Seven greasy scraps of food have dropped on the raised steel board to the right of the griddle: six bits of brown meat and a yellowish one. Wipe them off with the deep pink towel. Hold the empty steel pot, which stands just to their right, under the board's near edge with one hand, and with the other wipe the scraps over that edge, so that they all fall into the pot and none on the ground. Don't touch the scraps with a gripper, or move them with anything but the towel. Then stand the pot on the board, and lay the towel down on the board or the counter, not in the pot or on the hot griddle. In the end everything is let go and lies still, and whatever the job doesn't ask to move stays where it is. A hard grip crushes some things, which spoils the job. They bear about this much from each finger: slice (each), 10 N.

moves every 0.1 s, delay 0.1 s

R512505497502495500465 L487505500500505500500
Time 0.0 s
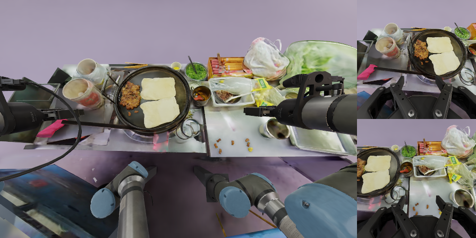C571 R573590292498589546600501504087 L393587289498588548600501503088

R524510494503491500465 L474510501500510500500
R544517489506483500465 L453519501499518501500
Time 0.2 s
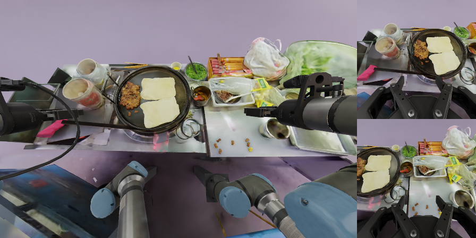C571 R577592291495588547600500509072 L389589289500588548600501498088

R554521487507479500480 L443523502499522501500
R563525484508476499495 L434526501499526501500
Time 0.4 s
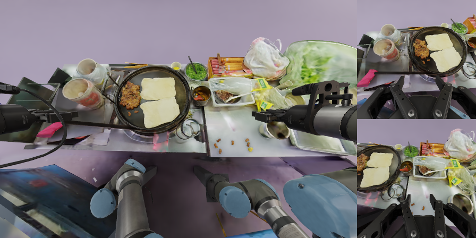C571 R586595289489586550598500522052 L379593289506588546599502484088

R563527484508476499500 L433525501499526501500
R564527484508475499500 L432526501499527501500
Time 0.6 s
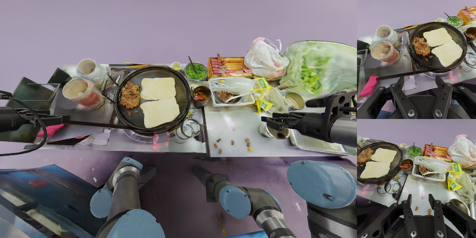C571 R598600286481583552593498537052 L367598290514589544594502467088

R565527484508475500500 L431526502499526501500
R565526484508475500500 L431527502499527501500
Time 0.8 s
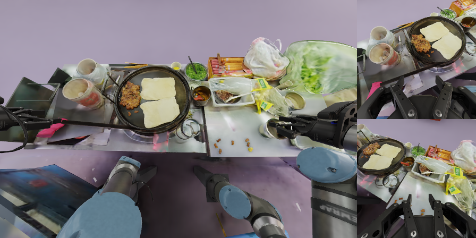C571 R610606283473581552586495551052 L354603290520589541587502452088

R565525484509476500500 L431527501499527502500
R565525484509475499500 L431527500499527501500
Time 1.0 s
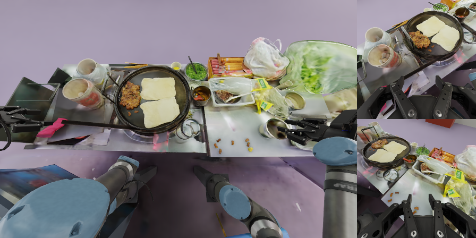C571 R622611280464578552576492564052 L341608290526590536578503437088

R565525483509475499500 L431527500499526501500
R565526483508475499500 L431527501499526501500
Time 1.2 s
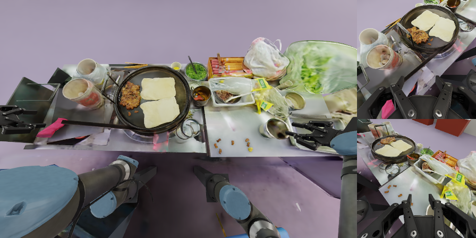C571 R634615277457575550565488575052 L329613290531590531566503425088

R565526483508475500500 L431527501499527501500
R565526484508475500500 L431527501499527501500
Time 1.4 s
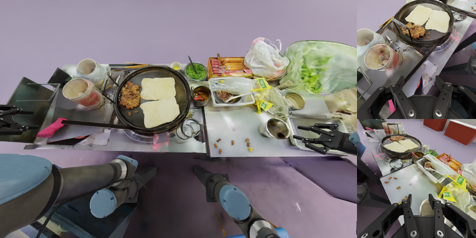C571 R646620273449573546552484584052 L316618291535590524552503415088

R565527483509475500500 L431528500499527501500
R565527483508476499500 L431528500499526501500
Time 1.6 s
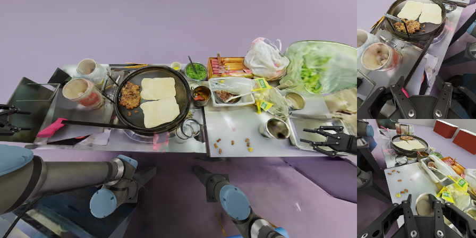C571 R658625270442570541538479590052 L303623291538591517536503407088

R566527482508475499500 L431528500499526501500
R557528485507477499500 L431528500499526501500
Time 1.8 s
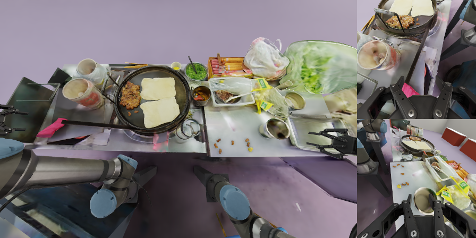C571 R670630267436569535524474594052 L290628291540591510520502402088

R549530487507479500500 L431528500499527501500
R526532494505485500500 L432530501498526501500
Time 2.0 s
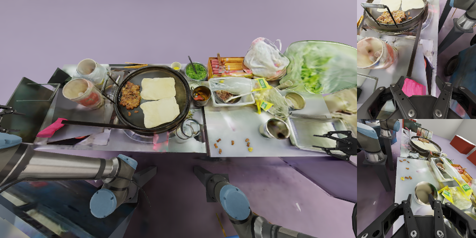C571 R679635265432567529510470595052 L278633291540591503503502400088

R510533499504488500500 L434533501498526501500
R490531504502493500500 L449539499499520501500
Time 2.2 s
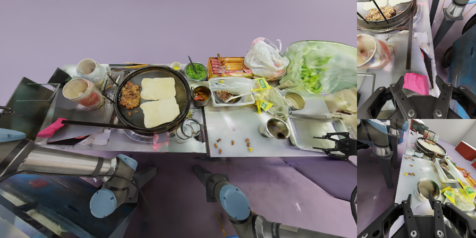C571 R682641264430567525503467594052 L265638291539592495487500401088

R483529507501496500500 L462544497500516501500
R482521506 L481544496500508500500
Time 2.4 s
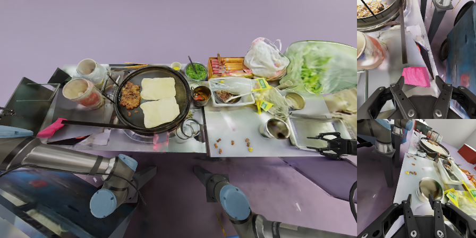C571 R679647265429566523500466594052 L258646291538592491476500403088

R486513506 L488541495500505500500
R493505503 L497531496
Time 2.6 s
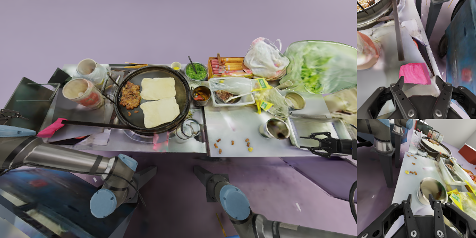C571 R676650266429566523500466594052 L255654290538592489473500404088

R496501502 L499523497
R500498500 L500511498
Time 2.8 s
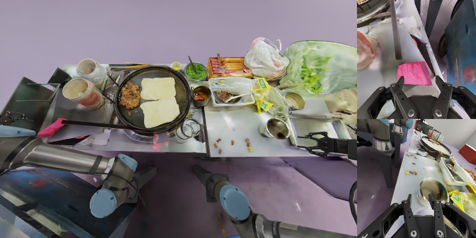C571 R675650266429566523500466594052 L255658290538592489472500404088

L500505498
hold
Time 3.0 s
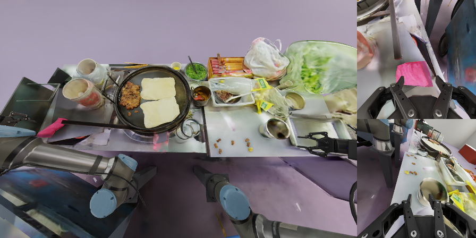C571 R675650266429566523500466594052 L255660289538592489472500404088

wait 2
R493507504 L500513498500498500500
R485516508 L500527497500497500500
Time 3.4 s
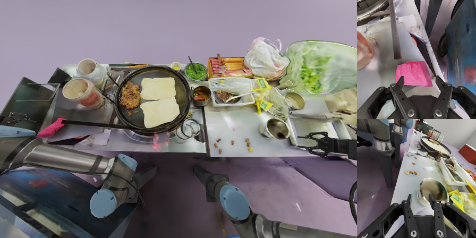C571 R675651267429567524499466594052 L255661289538592489472500404088

R479521510 L502534497500497500500
R480520510 L504531498500498500500
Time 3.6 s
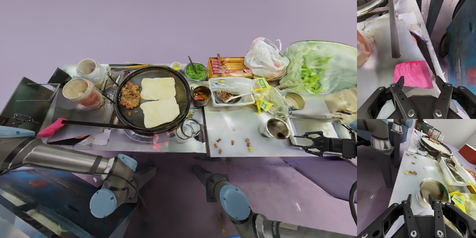C571 R671655269429567524499466594052 L255667288538592490474500403088

R482518508 L508529497
R483517507 L510526497
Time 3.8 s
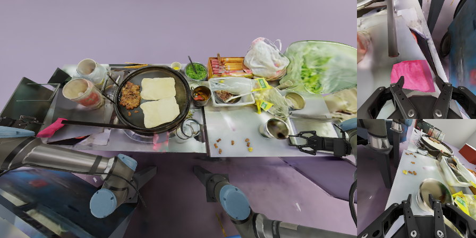C571 R668658270429567524499466594052 L256673288538592490475500403088

R483516506 L509521498
R482516506 L507517499
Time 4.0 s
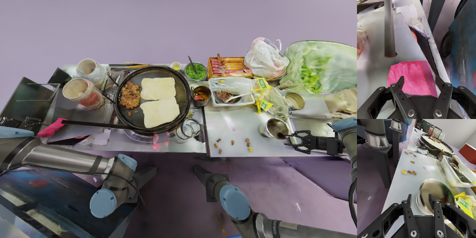C571 R665661271429567524499466594052 L258677287538592490475500403088

R485514505 L504509500
R488511503 L502503500
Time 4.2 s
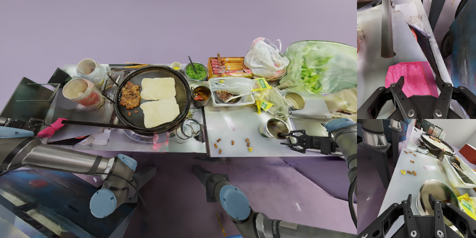C571 R662664272429567524499466594052 L259680287538592490475500403088

R494506502
R497502501
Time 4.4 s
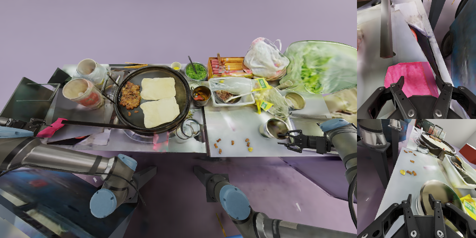C571 R660665273429567524499466594052 L259680287538592490475500403088

hold
hold
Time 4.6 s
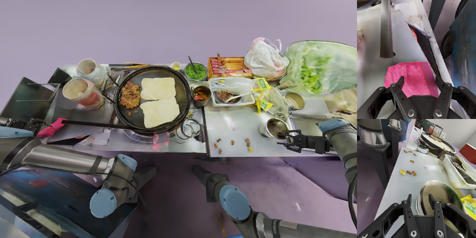C571 R660665273429567524499466594052 L259680287538592490475500403088

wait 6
R500500500500500500460 L500500500500500500460
R500500500500500500460 L500500500500500500460
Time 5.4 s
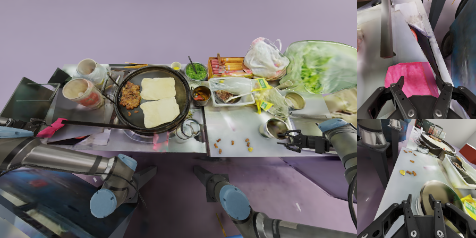C571 R660665273429567524499466594052 L259680287538592490475500403086

R500500500500500500460 L500500500500500500460
R500500500500500500463 L500500500500500500460
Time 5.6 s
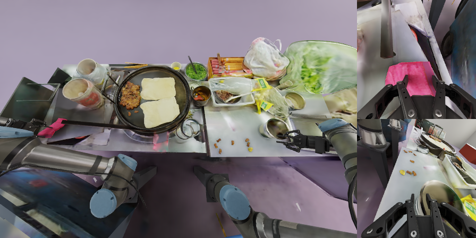C571 R660665273429567524499466594022 L259679287538592490475500403051

R500500500500500500479 L500500500500500500460
R500501499500500500488 L500501500500500500460
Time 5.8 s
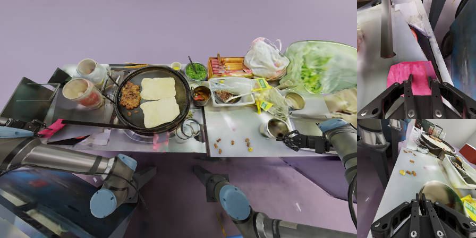C571 R660665273429567524499466594011 L259679287538592490475500403039

R500501499500500500490 L500501500500500500461
R500501499500500500490 L500501500500500500461
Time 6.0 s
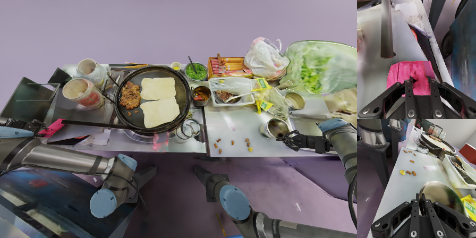C571 R660665273429567524499466594011 L259679287538592490475500403039

R500500499500500500490 L500501500500500500461
R500500499
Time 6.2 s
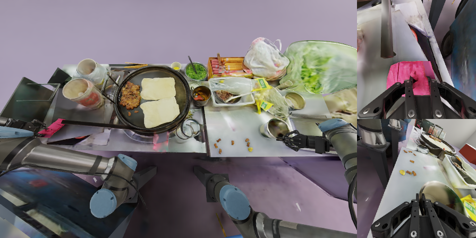C571 R660665273429567524499466594011 L259679287538592491475500403039

R500501499
R500488498 L502499497510495498490
R499475496 L504497493520491497490
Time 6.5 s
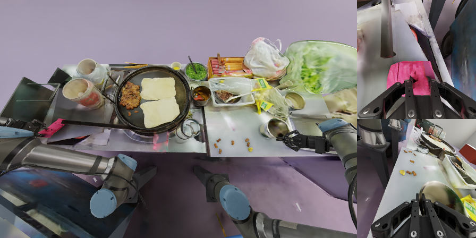C571 R660665273429566524500466594011 L259680287539592493476503403039

R496473483 L505493490526488496490
R494480470 L503489491526489496490
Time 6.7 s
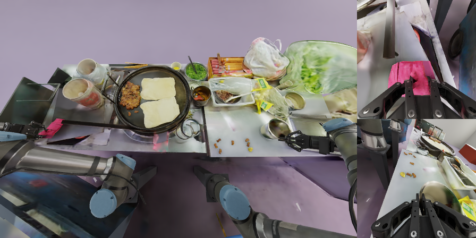C571 R660659271429566524499466594010 L261679285541590512485520403039

R490491449 L501474493516493497490
R489495437 L500459495507497499490
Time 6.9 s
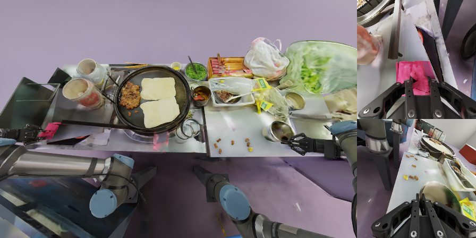C571 R658657263429567524499466594010 L261676284543586527491534406039

R487499427 L499443496
R487499426 L499437496
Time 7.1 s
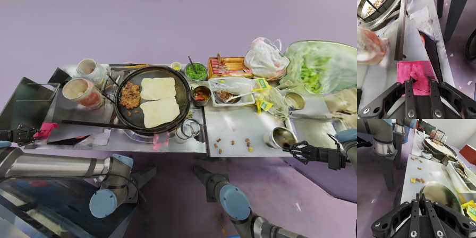C571 R655657249429566524499466594010 L261667284543586527491534406039

R486500426 L506436496497500501490
R486499426 L514440498494500501490
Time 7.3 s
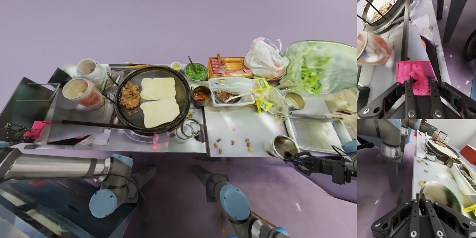C571 R653657235429566524499466594010 L262655283542587527491533406039

R485500427 L535451502485500502490
R485501427 L550460505478500503490
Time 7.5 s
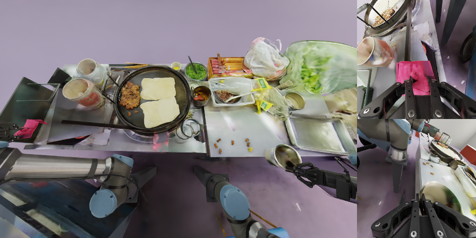C571 R650657222429567524499466594010 L266645283542588520491526404039

R483513441 L567472506477500503490
R480524453500499500490 L571477506481500502490
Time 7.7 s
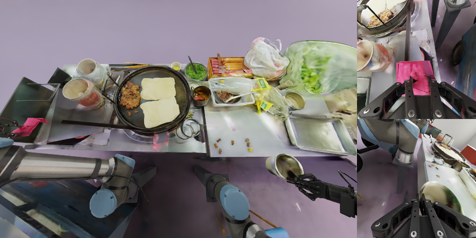C571 R647658209429567524500466594010 L278640284540592505491510401039

R475542475500498500490 L577487505489500501490
R472553487500497500490 L579492505495500501490
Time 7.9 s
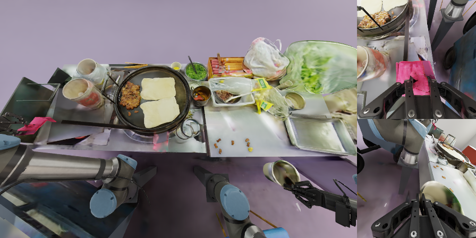C571 R643664203429567523498466594010 L292637285539592497491501400039

R470562498500497500490 L581497504
R470564499500496500490 L581497505
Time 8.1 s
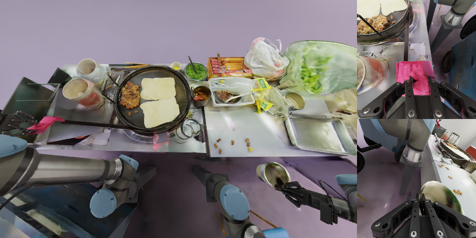C571 R637676202429567521497466594010 L308637286539592496491500400039

R470564500500497500490 L581498505500499500490
R469564500500497501490 L581498505
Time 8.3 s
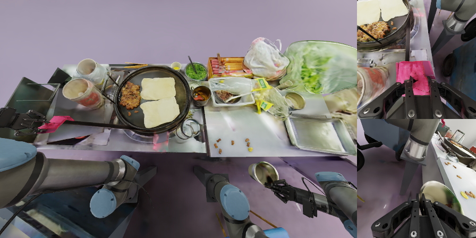C571 R631688202428567520494466594010 L323637287539592496491500400039

R471556501500497501490 L581498505
R473549503500497500490 L581499505
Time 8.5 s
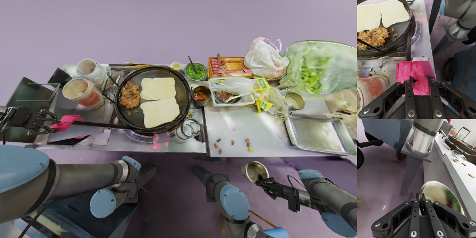C571 R626699202428566518493466594010 L338636287539592497492500400039

R471531514500497500490 L581499505500499501490
R467517524500497500490 L581499505
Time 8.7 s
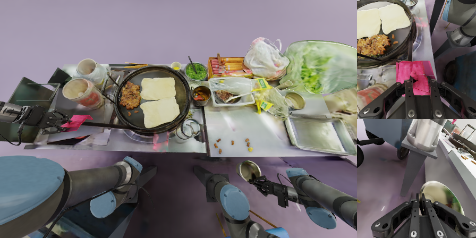C571 R621706203428567517491466594010 L353636288539592497492500400039

R462504532501495501490 L581498505
R460501533501494500490 L581499505500499500490
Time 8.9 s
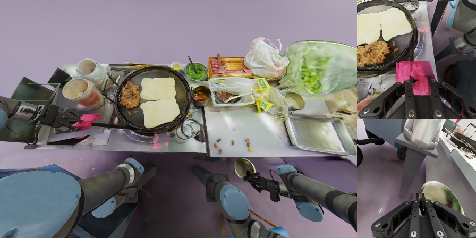C571 R614707209427566515489466593010 L368636289539592497493500400039

R454500526500490500490 L581499505
R451500518500487500490 L581499504
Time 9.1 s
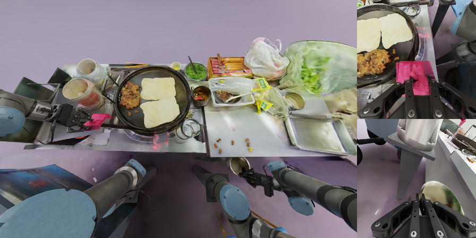C571 R606707215426566511484466593010 L383636290539592497493499400039

R447500509500483500490 L581499504
R447499507500482500490 L581499505501499500490
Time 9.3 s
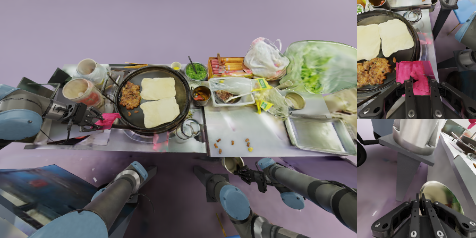C571 R596707217425566504474466590010 L398636291539592497493499400039

R450499504500483500490 L581499505
R454500505500485500490 L581499505
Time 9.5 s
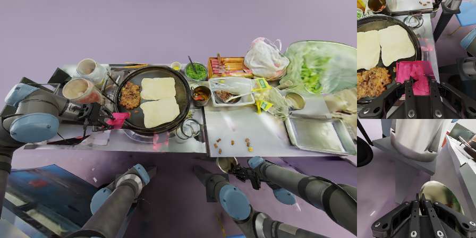C571 R586707217425566495464466587010 L413636292539592498494500400039

R466500504501489500490 L581500504
R476500503500492500490 L581500505500499500490
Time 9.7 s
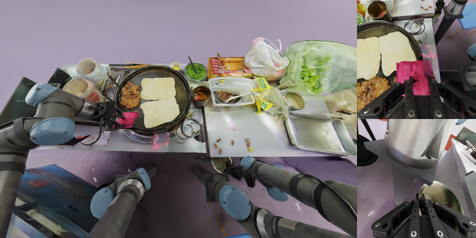C571 R579707218426566488456466583010 L428636293539592498494500400039

R490499502500497500490 L581499504
R496500501 L581499505
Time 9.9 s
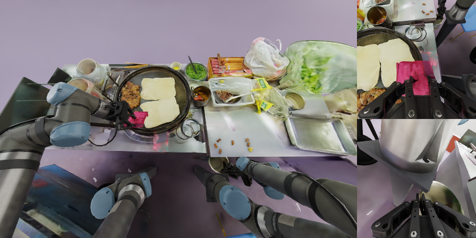C571 R576707218426566486454466582010 L443636293539592498495500400039

L582500504
L582499505500499500490
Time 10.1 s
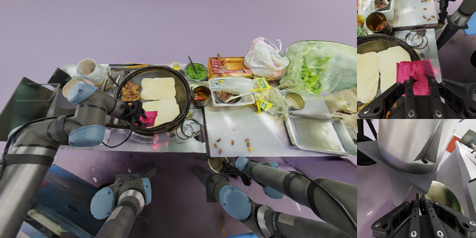C571 R576707218426566486454466582010 L458636294539592498495500400039

L582499505
L581499505
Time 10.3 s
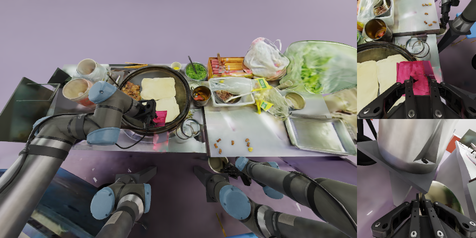C571 R576707218426566486454466582010 L474636295539592498496500400039

L581499505500499500490
L581499505
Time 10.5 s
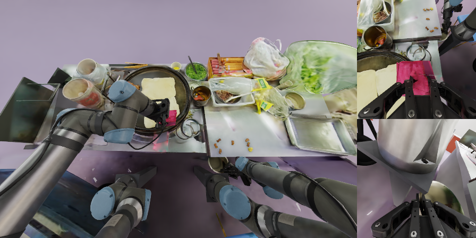C571 R576707218426566486454466582010 L489636296539592498496500400039

L581499506
L581500505
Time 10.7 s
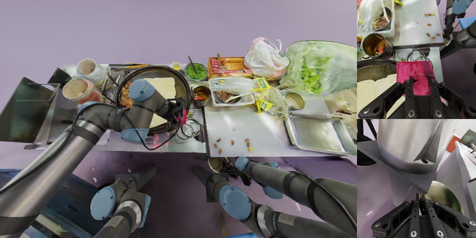C571 R576707218426566486454466582010 L504636296539592498497500400039

L581500505500499500490
L581501505
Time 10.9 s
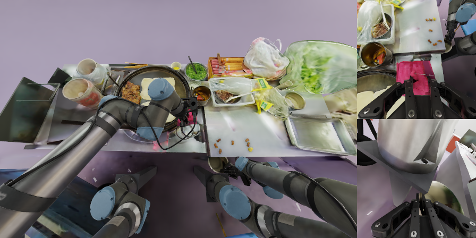C571 R576707218426566486454466582010 L519636297539592498497500400039

L580504506502498500490
L579507505
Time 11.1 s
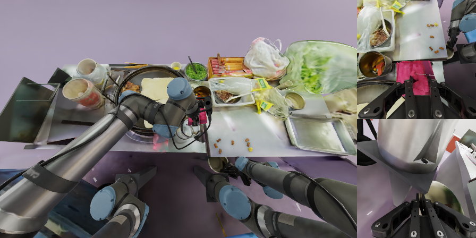C571 R576707218426566486454466582010 L534637298539592499498500400039

L574511505503499500490
L571513505503499500490
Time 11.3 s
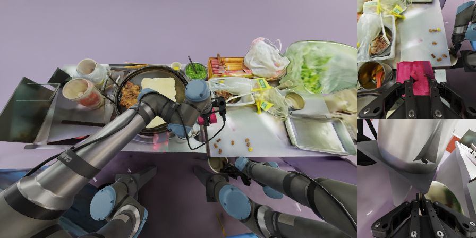C571 R576707218426566486454466582010 L548639299539592501499502400039

L558513504504499500490
L549511503504499500490
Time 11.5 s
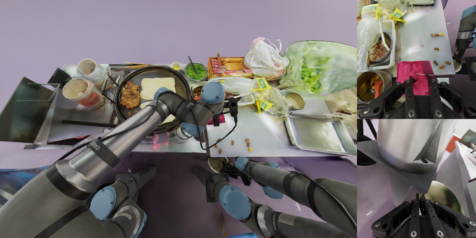C571 R576707218426566486454466582010 L560642300539592504500504400039

L533507503
L524505502
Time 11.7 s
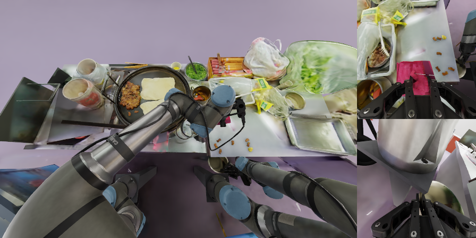C571 R576707218426566486454466582010 L567643300539592506500506400039

L511502502
L504501501
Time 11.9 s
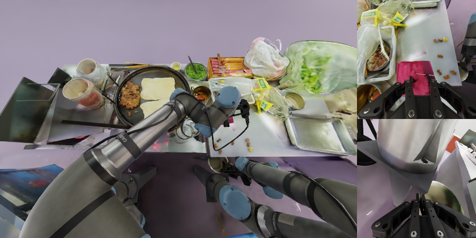C571 R576707218426566486454466582010 L570644300539592506500506400039

hold
hold
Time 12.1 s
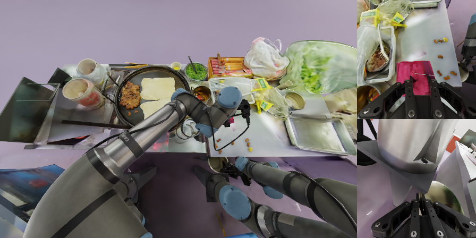C571 R576707218426566486454466582010 L570644300539592506500506400039

hold
L501513502503500500490
R500500501 L501528503506500500490
L502545501508500500490
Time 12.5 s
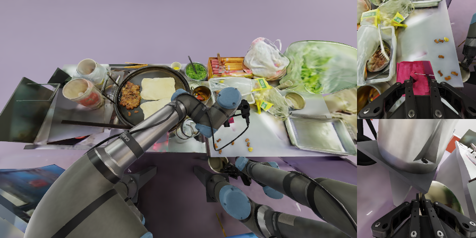C571 R576707218426566486454466582010 L570648301539592509500510400039

L502550499508500500490
L502544490505500500490
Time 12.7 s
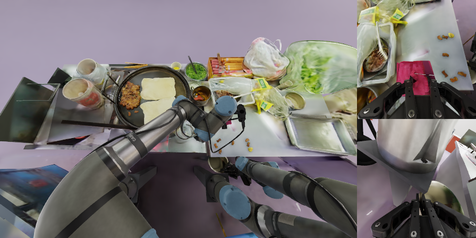C571 R576707218426566487454466582010 L570657301539591514500515401039

L501535482
L500528475
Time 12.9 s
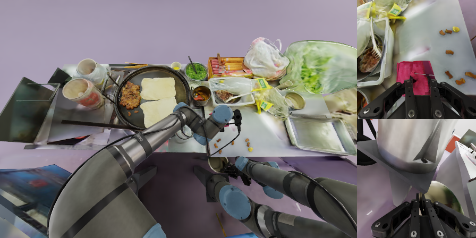C571 R576707218426566486454466582010 L570664298539591515500517401039

L500528474
L500523470
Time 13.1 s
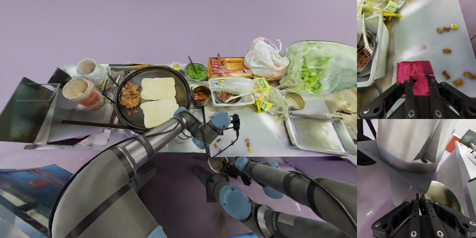C571 R576707218426566486454466582010 L570669293539591515500517401039

L501519467
L500510460
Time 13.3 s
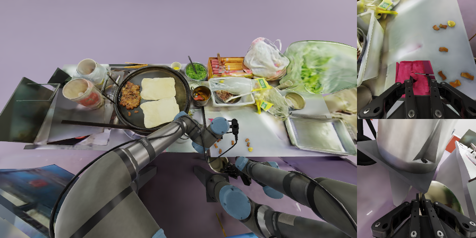C571 R576707218426566486454466582010 L570673288539591515500517401038

L501502457
L500499453
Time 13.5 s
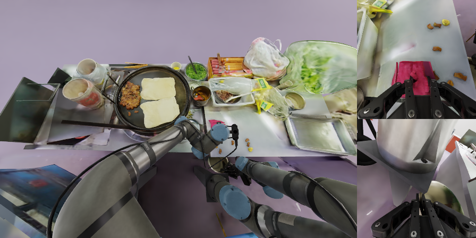C571 R576707218426566486454466582010 L570674280539591515500517401038

L500499454
L500499454
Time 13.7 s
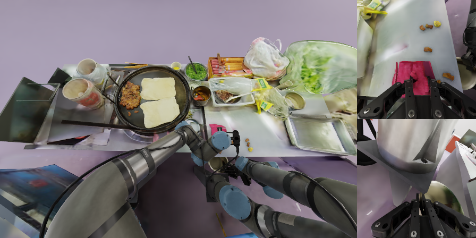C571 R576707218426566486454466582010 L570674271539591515500517401038

L500499455
L501499460
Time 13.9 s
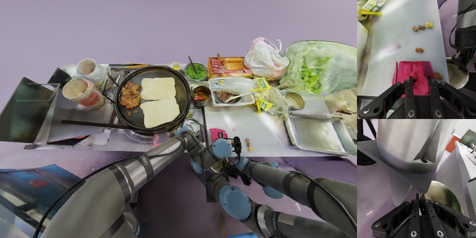C571 R576707218426566486454466582010 L571674263539591515500517401038

L501499464
L501499467
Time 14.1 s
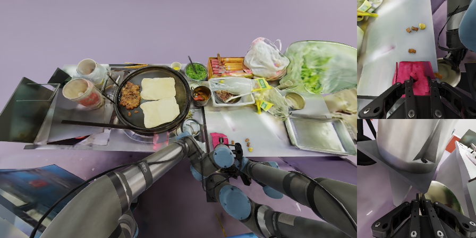C571 R576707218426566486454466582010 L571674256539591515500517401038

L500499467
L500496474
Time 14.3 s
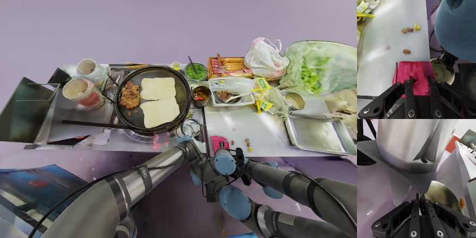C571 R576707218426566486454466582010 L571674250539591515500517401038

L500494480
L499493503
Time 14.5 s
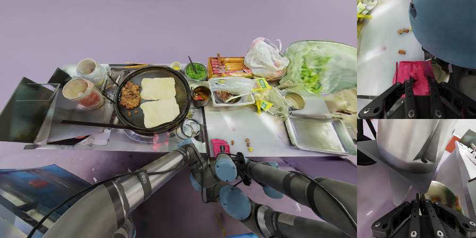C571 R576707218426566486454466582010 L571673246539591515500517401038

L498493522
L498496548
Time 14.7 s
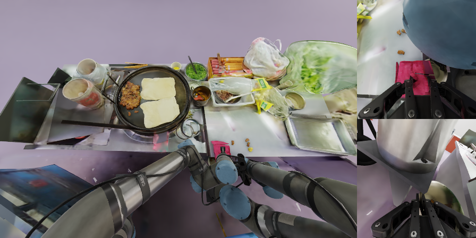C571 R576707218426566486454466582010 L570672249539591515500517401038

L499499559
L498503567
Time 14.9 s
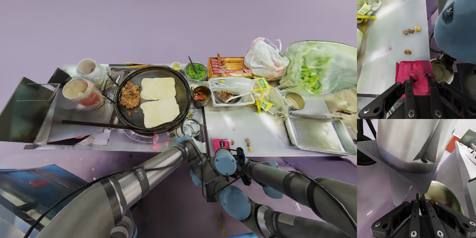C571 R576707218426566486454466582010 L570671260539591516500517401038

L498503566
L498502557
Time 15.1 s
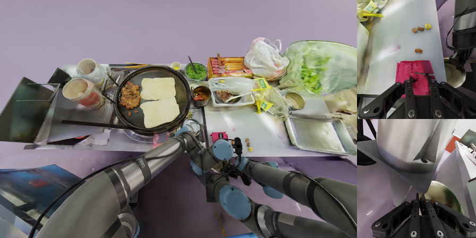C571 R576707218426566486454466582010 L570672272539591515500517401038

L499501549
L499501533
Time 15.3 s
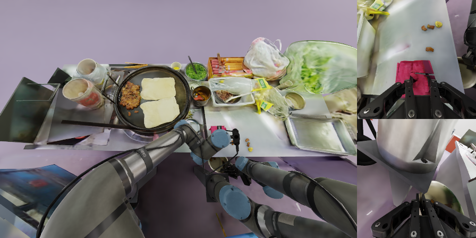C571 R576707218426566486454466582010 L570672281539591515500517401038

L500501524
L500501510
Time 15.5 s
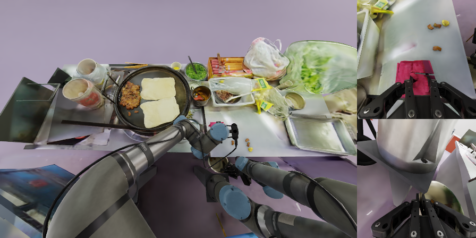C571 R576707218426566486454466582010 L569672286539591515500517401038

L500500505
hold
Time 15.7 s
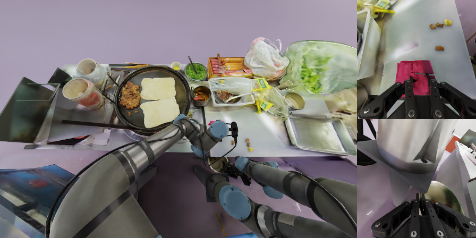C571 R576707218426566486454466582010 L569672287539591515500517401038

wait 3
R513500500 L513500501
R527500500 L527500501
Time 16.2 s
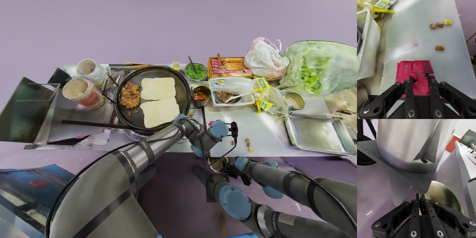C571 R577707218426566486454466582010 L570672287539591515500517401038

R544500501 L542500501
R550500500 L547499500
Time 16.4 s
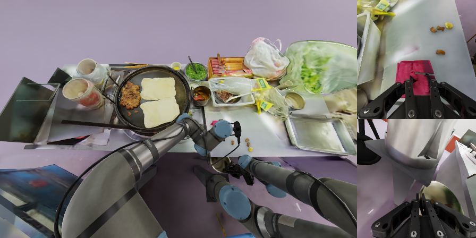C571 R584707219426566486454466582010 L577672288539591515500517401038

R549500500 L550499501
R543500499 L549500501
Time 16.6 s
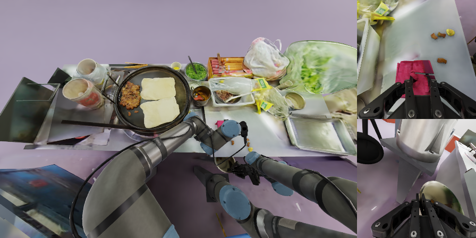C571 R594707219426566486454466582010 L587672288539591515500517401038

R530500500 L539501499
R522500500 L530502497
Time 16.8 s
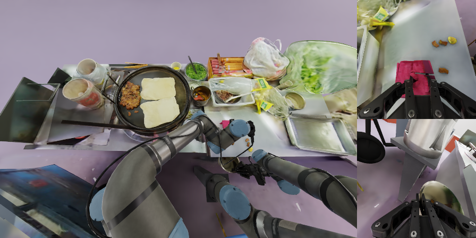C571 R601707219426566486454466582010 L595672288539591515500517401038

R510500499 L514505487
R505500499 L505508479
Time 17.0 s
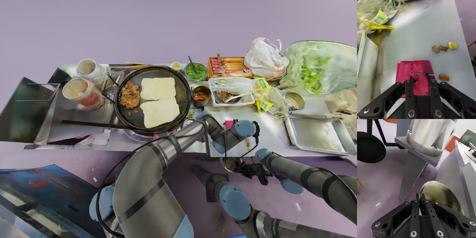C571 R603707219426566486454466582010 L599672287539591515500517401038

L498506467
L499503460
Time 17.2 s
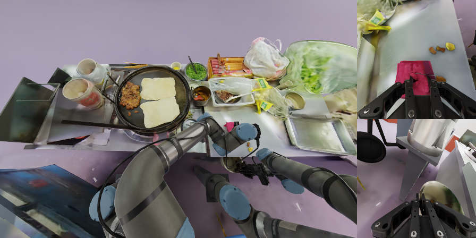C571 R603707219426566486454466582010 L599673282539591516500517401038

L499502455
L500502455
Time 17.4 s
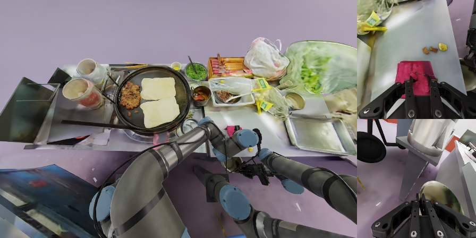C571 R603707219426566486454466582010 L599673274539591516500517401038

L500502455
L500502456
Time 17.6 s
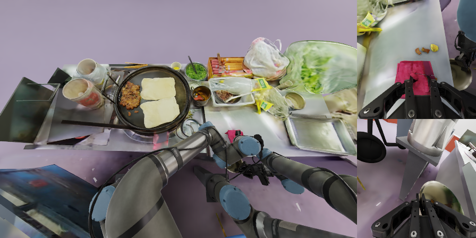C571 R603707219426566486454466582010 L599673266539591516500517401038

L499502461
L499501465
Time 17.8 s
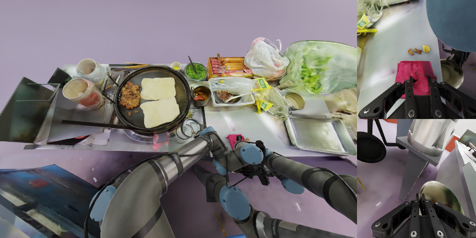C571 R603707219426566486454466582010 L599673259539591516500517401038

L499501468
L500501468
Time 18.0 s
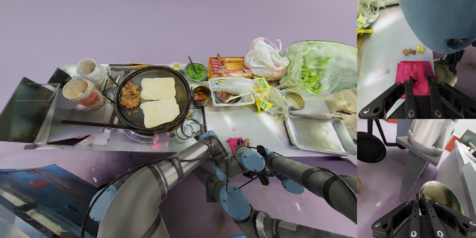C571 R603707219426566486454466582010 L599673253539591516500517401038

L500499474
L500497480
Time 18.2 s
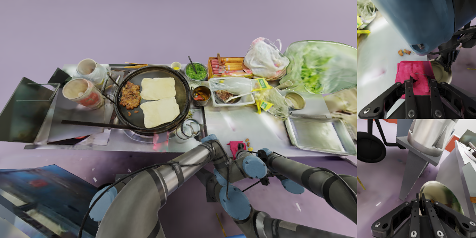C571 R603707219426566486454466582010 L599673248539591516500517401038

L498495504
L498494523
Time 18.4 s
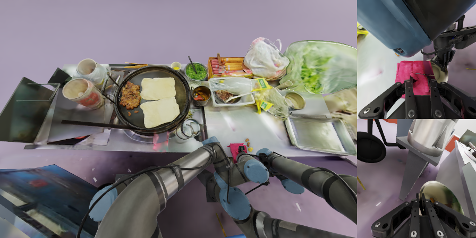C571 R603707219426566486454466582010 L599673246539591515500517401038

L498495549
L499498560
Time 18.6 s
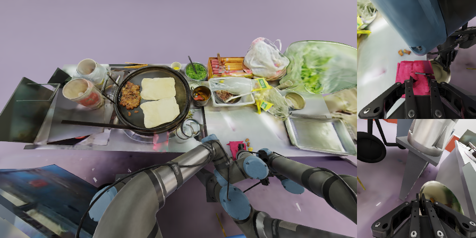C571 R603707219426566486454466582010 L598671254539591515500517401038

L498502568
L498502566
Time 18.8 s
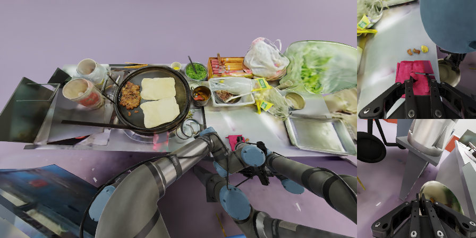C571 R603707219426566486454466582010 L598671267539591515500517401038

L498502558
L499502549
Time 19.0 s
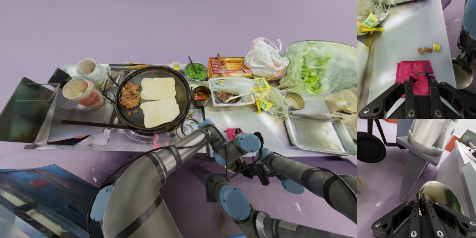C571 R603707219426566486454466582010 L597672278539591515500517401038

L499502533
L500501524
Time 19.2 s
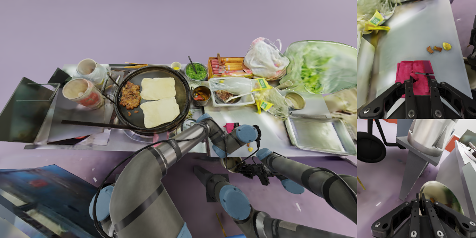C571 R603707219426566486454466582010 L597672286539591515500517401038

L500500511
L500500505
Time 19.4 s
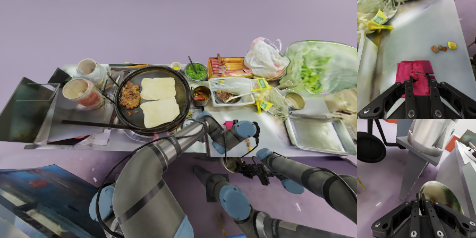C571 R603707219426566486454466582010 L597672288539591515500517401038

hold
hold
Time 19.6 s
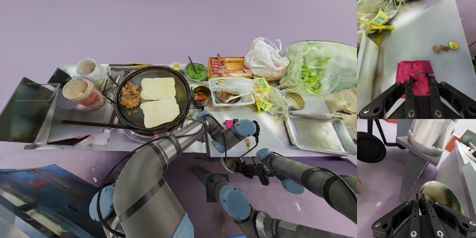C571 R603707219426566486454466582010 L597672288539591515500517401038

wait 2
R514500500 L514500500
R528500501 L527500501
R546500501 L543500501
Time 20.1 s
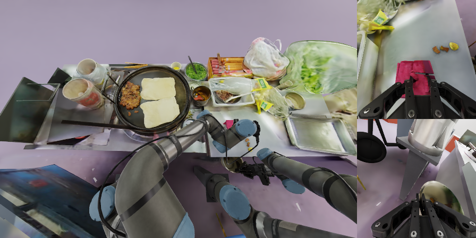C571 R608707219426566486454466582010 L602672289539591515500517401038

R552500500 L547501501
R552500500 L551501501
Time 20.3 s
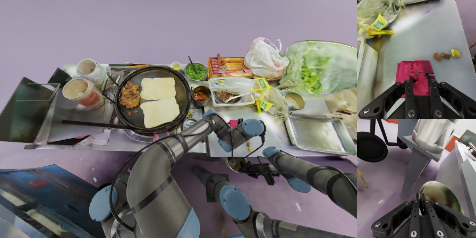C571 R618707219426566486454466582010 L610672289539591515500517401038

R545500500 L549502501
R531500500 L540502499
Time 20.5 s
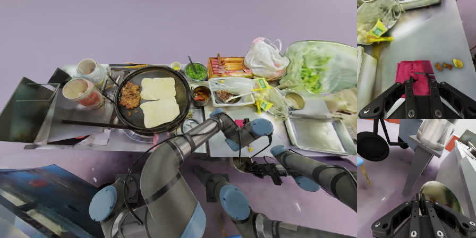C571 R626707219426566486454466582010 L619672289539591515500517401038

R522500500 L531503497
R509500500 L514506487
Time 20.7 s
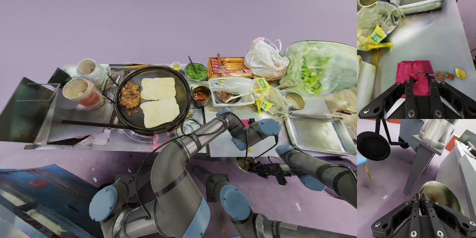C571 R631707219426566486454466582010 L626672289539591515500517401038

R504500500 L505508478
L498506465
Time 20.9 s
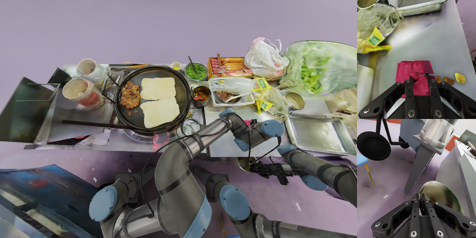C571 R632707219426566486454466582010 L627673286539591516500517401038

L500503458
L499502454
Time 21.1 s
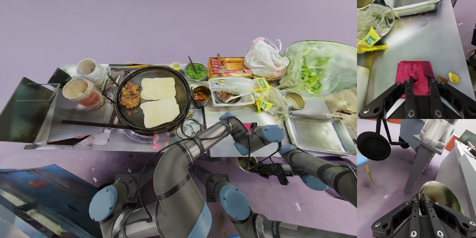C571 R632707219426566486454466582010 L627673278539591516500517401038

L500502455
L500502455
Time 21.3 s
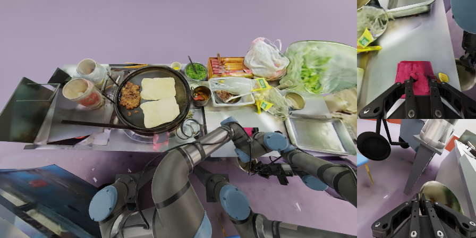C571 R632707219426566486454466582010 L627673271539591516500517401038

L500502456
L499502460
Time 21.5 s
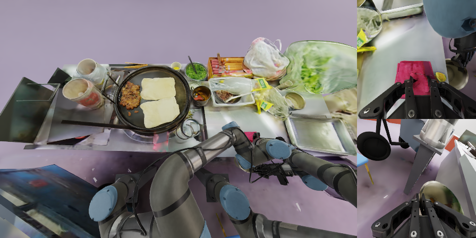C571 R632707219426566486454466582010 L627673263539591516500517401038

L499502464
L500502467
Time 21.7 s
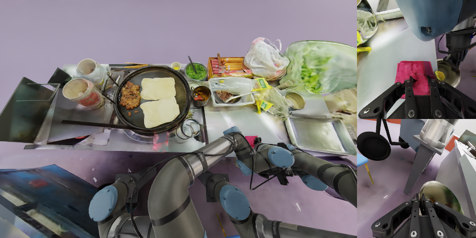C571 R632707219426566486454466582010 L627673256539591516500517401038

L500501467
L500499474
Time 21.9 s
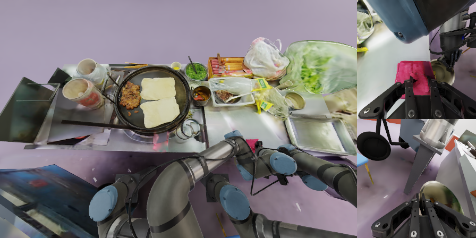C571 R632707219426566486454466582010 L627673250539591516500517401038

L499497480
L498495504
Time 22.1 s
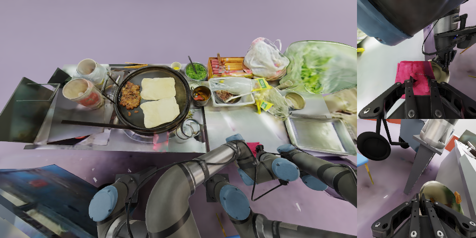C571 R632707219426566486454466582010 L627673247539591515500517401038

L498494522
L498495549
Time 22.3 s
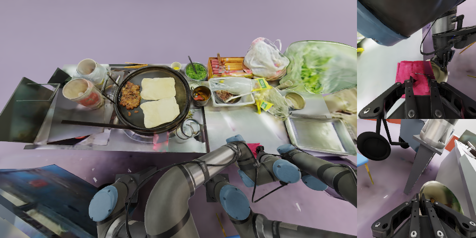C571 R632707219426566486454466582010 L626672250539591515500517401038

L499499561
L498502569
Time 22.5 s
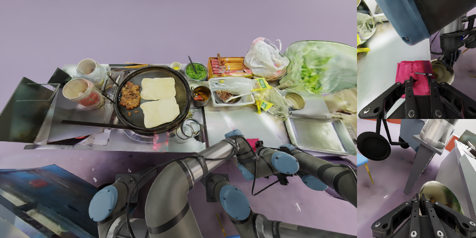C571 R632707219426566486454466582010 L626671261539591515500517401038

L499503567
L498503558
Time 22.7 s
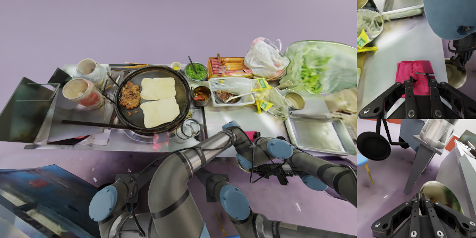C571 R632707219426566486454466582010 L626672273539591515500517401038

L499502550
L499502534
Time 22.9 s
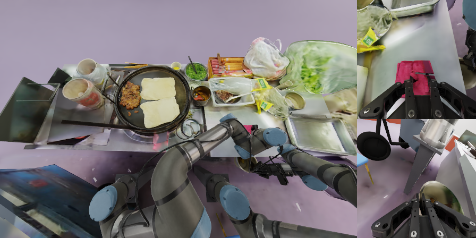C571 R632707219426566486454466582010 L626672283539591515500517401038

L500501524
L500501510
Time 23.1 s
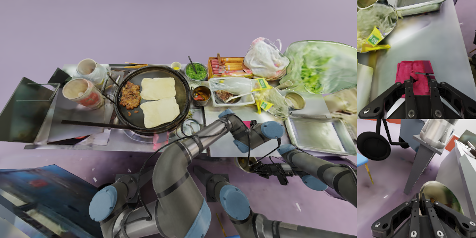C571 R632707219426566486454466582010 L626672287539591515500517401038

L500501505
hold
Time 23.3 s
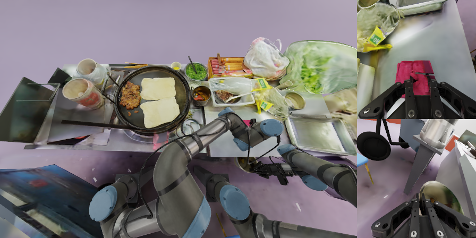C571 R632707219426566486454466582010 L626672289539591515500517401038

hold
hold
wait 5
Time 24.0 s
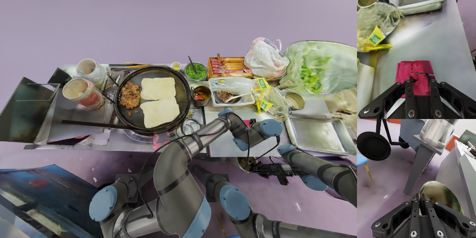C571 R632707219426566486454466582010 L626672289539591515500517401038

R498500488500510500490 L495502499495500500490
R496500477500521500490 L491505499489500500490
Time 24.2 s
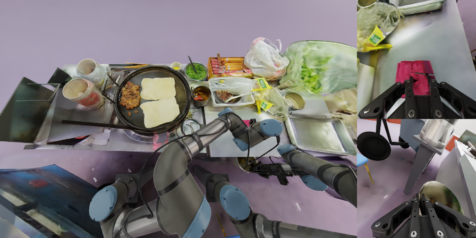C571 R631707218426566488456466583010 L626673289539591514500516401038

R495500465500532500490 L492504499490500500490
R495500463501534500490 L496503499495499501490
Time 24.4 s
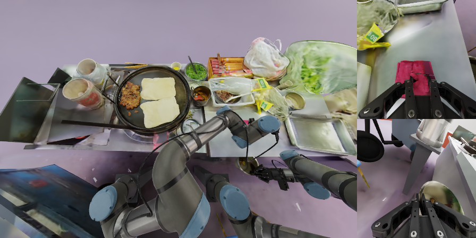C571 R630707212425566503473466590010 L624672289540591507500508400038

R500491469500528500490 L497504499
R506482479500519500490 L498504499
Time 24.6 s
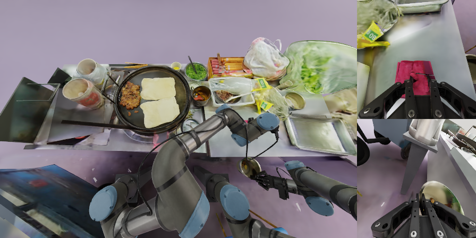C571 R630707205427566518492466594010 L624672289540592507501507400038

R518465491500509500490 L498505498
R525455497501504500490 L498504498
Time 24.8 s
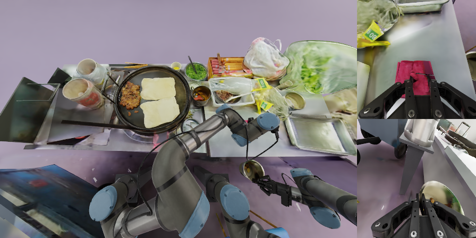C571 R632702203429566523499466594010 L624672289539592507501507400038

R531444501 L498504498
R532442501 L498504498
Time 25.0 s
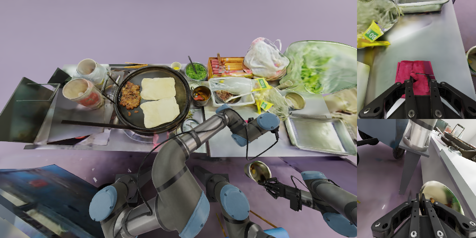C571 R637692203429566524500465594010 L624672289540592507501507400038

R533440500 L498504498
R533441500 L498504499
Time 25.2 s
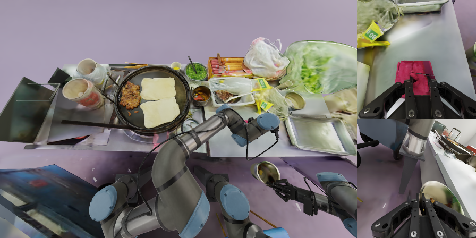C571 R644680203429566524500465594010 L624672289540592507501507400038

R532443502 L498504499
R531445505 L498504499
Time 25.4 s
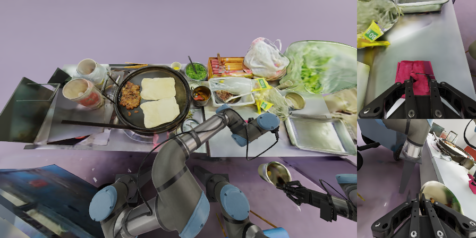C571 R649670203429566524500465594010 L624672289539592507501507400038

R526456519 L498504499
R522466531 L498504499
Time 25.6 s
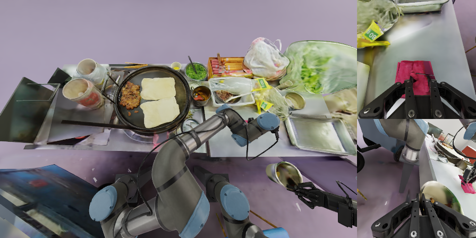C571 R655660205429566524500465594010 L624672289539592507501507400038

R514483550 L498504499
R510493559 L498504499
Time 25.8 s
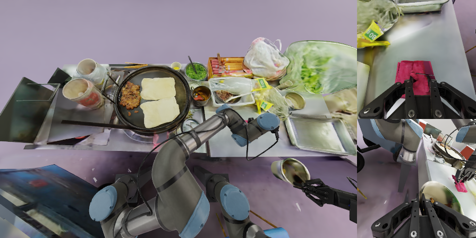C571 R658656213429566524500465594010 L624672289539592507501507400038

R506501568 L498504499
R507502568 L498504499
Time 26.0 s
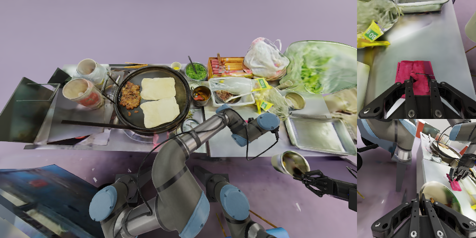C571 R659656225429566524500465594010 L624672289539592507501507400038

R506502567 L498504499
R506502565 L498504499
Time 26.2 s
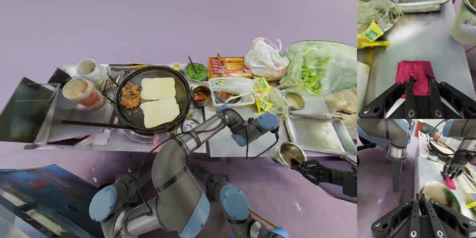C571 R660656238429566524500465594010 L624672289539592507501507400038

R505505553 L498504499
R505508542 L498504499
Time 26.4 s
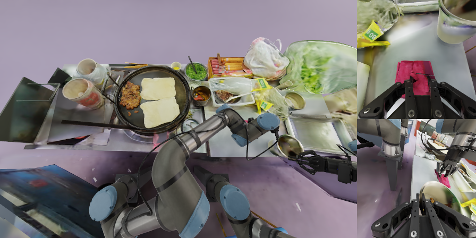C571 R661657249429566524500465594010 L624672289539592507501507400038

R503514524 L498504499
R502517515 L498504499
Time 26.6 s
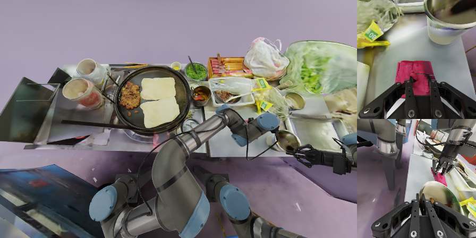C571 R662658254429566524500465594010 L624672289539592507501507400038

R500519505 L498504499
R500517503 L498504499
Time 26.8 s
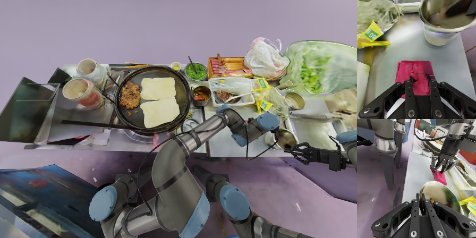C571 R662662255429566524500465594010 L624672289539592507501507400038

R500511501 L498504499
R500505501 L498504499
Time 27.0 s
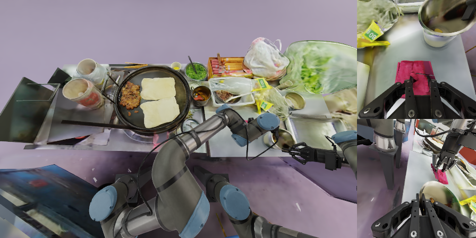C571 R662664255429566524500465594010 L624672289539592507501507400038

R499502500 L498504499
R499502500 L498504499
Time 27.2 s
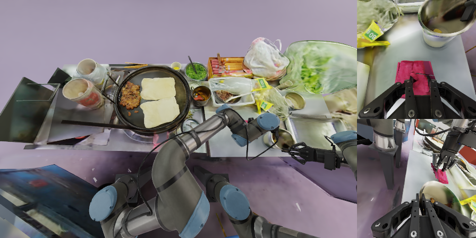C571 R662664255429566524500465594010 L624672289539592507501507400038

L498504499
L498504499
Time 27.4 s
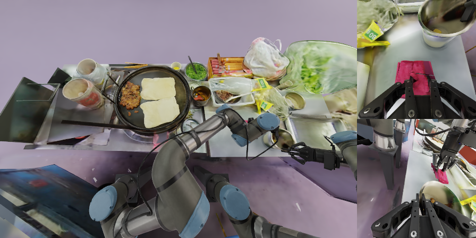C571 R662664255429566524500465594010 L624672289539592507501507400038

L498504499
L498504499
L498504499
L498504499
L498504499
L498504499
L498504499
R501500500500500500534 L498504499499500501532
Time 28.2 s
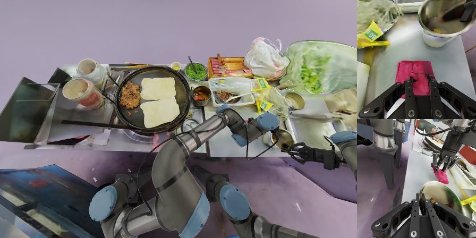C571 R662664255429566524500465594010 L624672289539592507501507400038

R501500500500500500534 L498504499499500501532
R501500500500500500534 L498504499499500501532
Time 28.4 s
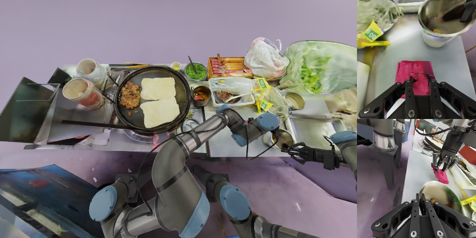C571 R662665255429566524500466594021 L624673289539592506501507400047

R501499500500500499524 L499502499500500500523
R509491498500500499512 L495490499500500500509
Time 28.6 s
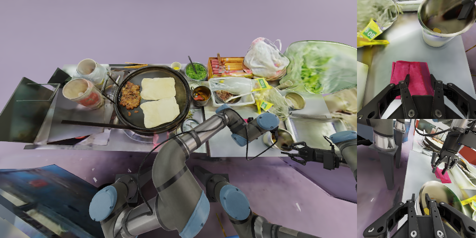C571 R662665255429566524500466594044 L623674288539592506501506400070

R517484495 L491478498
R525475492 L486464498
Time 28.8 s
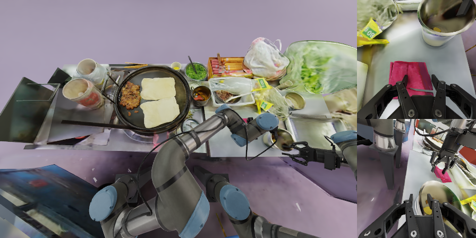C571 R664662255429566524500466594044 L622671288539592506501506400070

R527475490 L484458497
R533470488 L481453497
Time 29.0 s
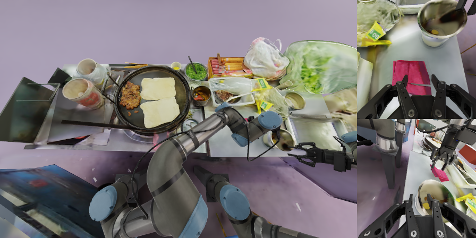C571 R669657253429566524500466594044 L619664288539592506501506400070

R536467487 L481450496
R534470488 L483456497
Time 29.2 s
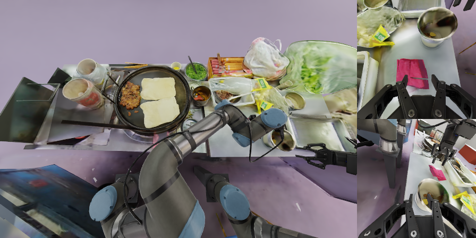C571 R676651251429566524500466594044 L615655287539592506501506400070

R528474490 L486462497
R519483493 L490474498
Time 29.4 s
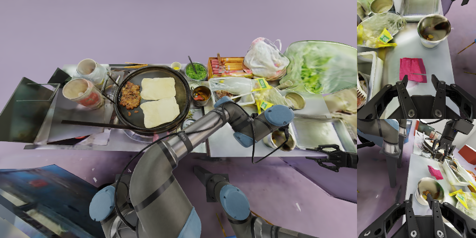C571 R681646249429566524500466594044 L613649287539592506501506400070

R514488495 L492480498
R507495498 L496490499
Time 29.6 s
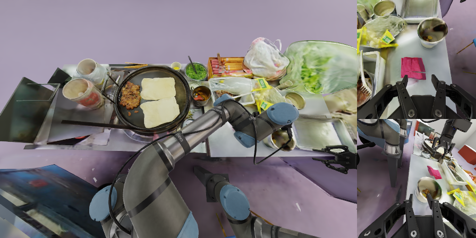C571 R684643248429566524500466594044 L611645286539592506501506400070

R503498499 L498494499
L500497500
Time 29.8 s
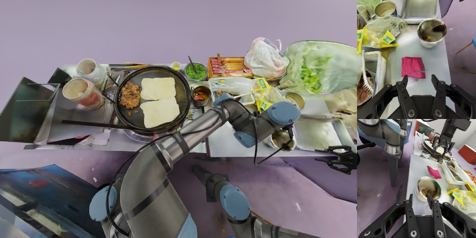C571 R685643248429566524500466594044 L611644286539592506501507400070

L500497500
L500498500
L501498500
hold
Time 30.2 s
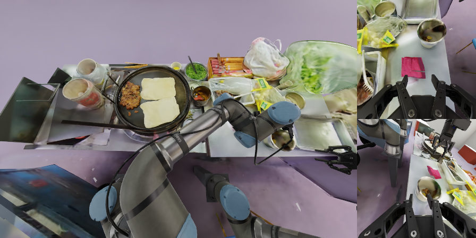C571 R685643248429566524500466594044 L611644286539592506501506400070

hold
hold
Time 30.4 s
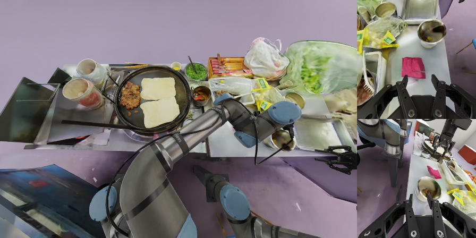C571 R685643248429566524500466594044 L611644286539592506501507400070

hold
hold
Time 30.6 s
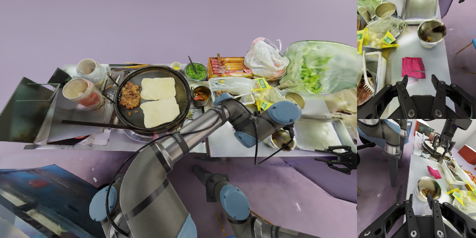C571 R685643248429566524500466594044 L611644286539592506501507400070

hold
hold
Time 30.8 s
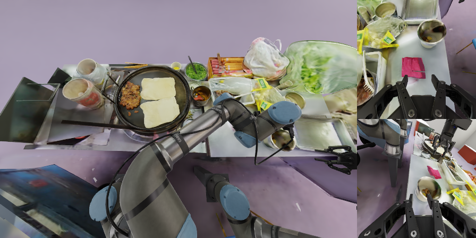C571 R685643248429566524500466594044 L611644286539592506501507400070

hold
hold
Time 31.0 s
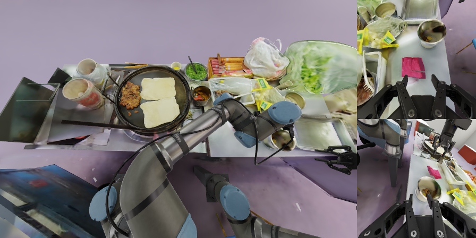C571 R685643248429566524500466594044 L611644286539592506501507400070

hold
hold
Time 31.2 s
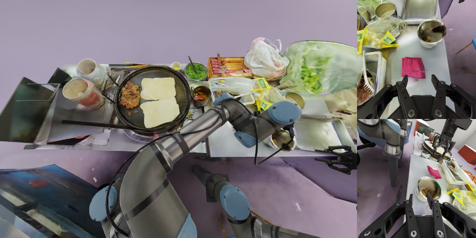C571 R685643248429566524500466594044 L611643286539592506501507400070

hold
hold
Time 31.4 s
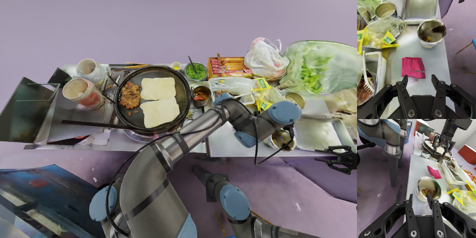C571 R685643248429566524500466594044 L611644286539592506501507400070

hold
hold
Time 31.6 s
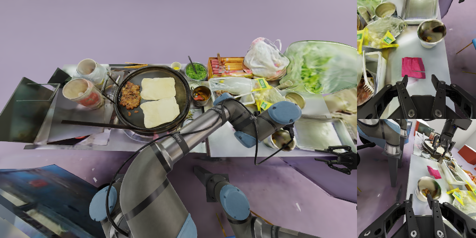C571 R685643248429566524500466594044 L611644286539592506501507400070

done
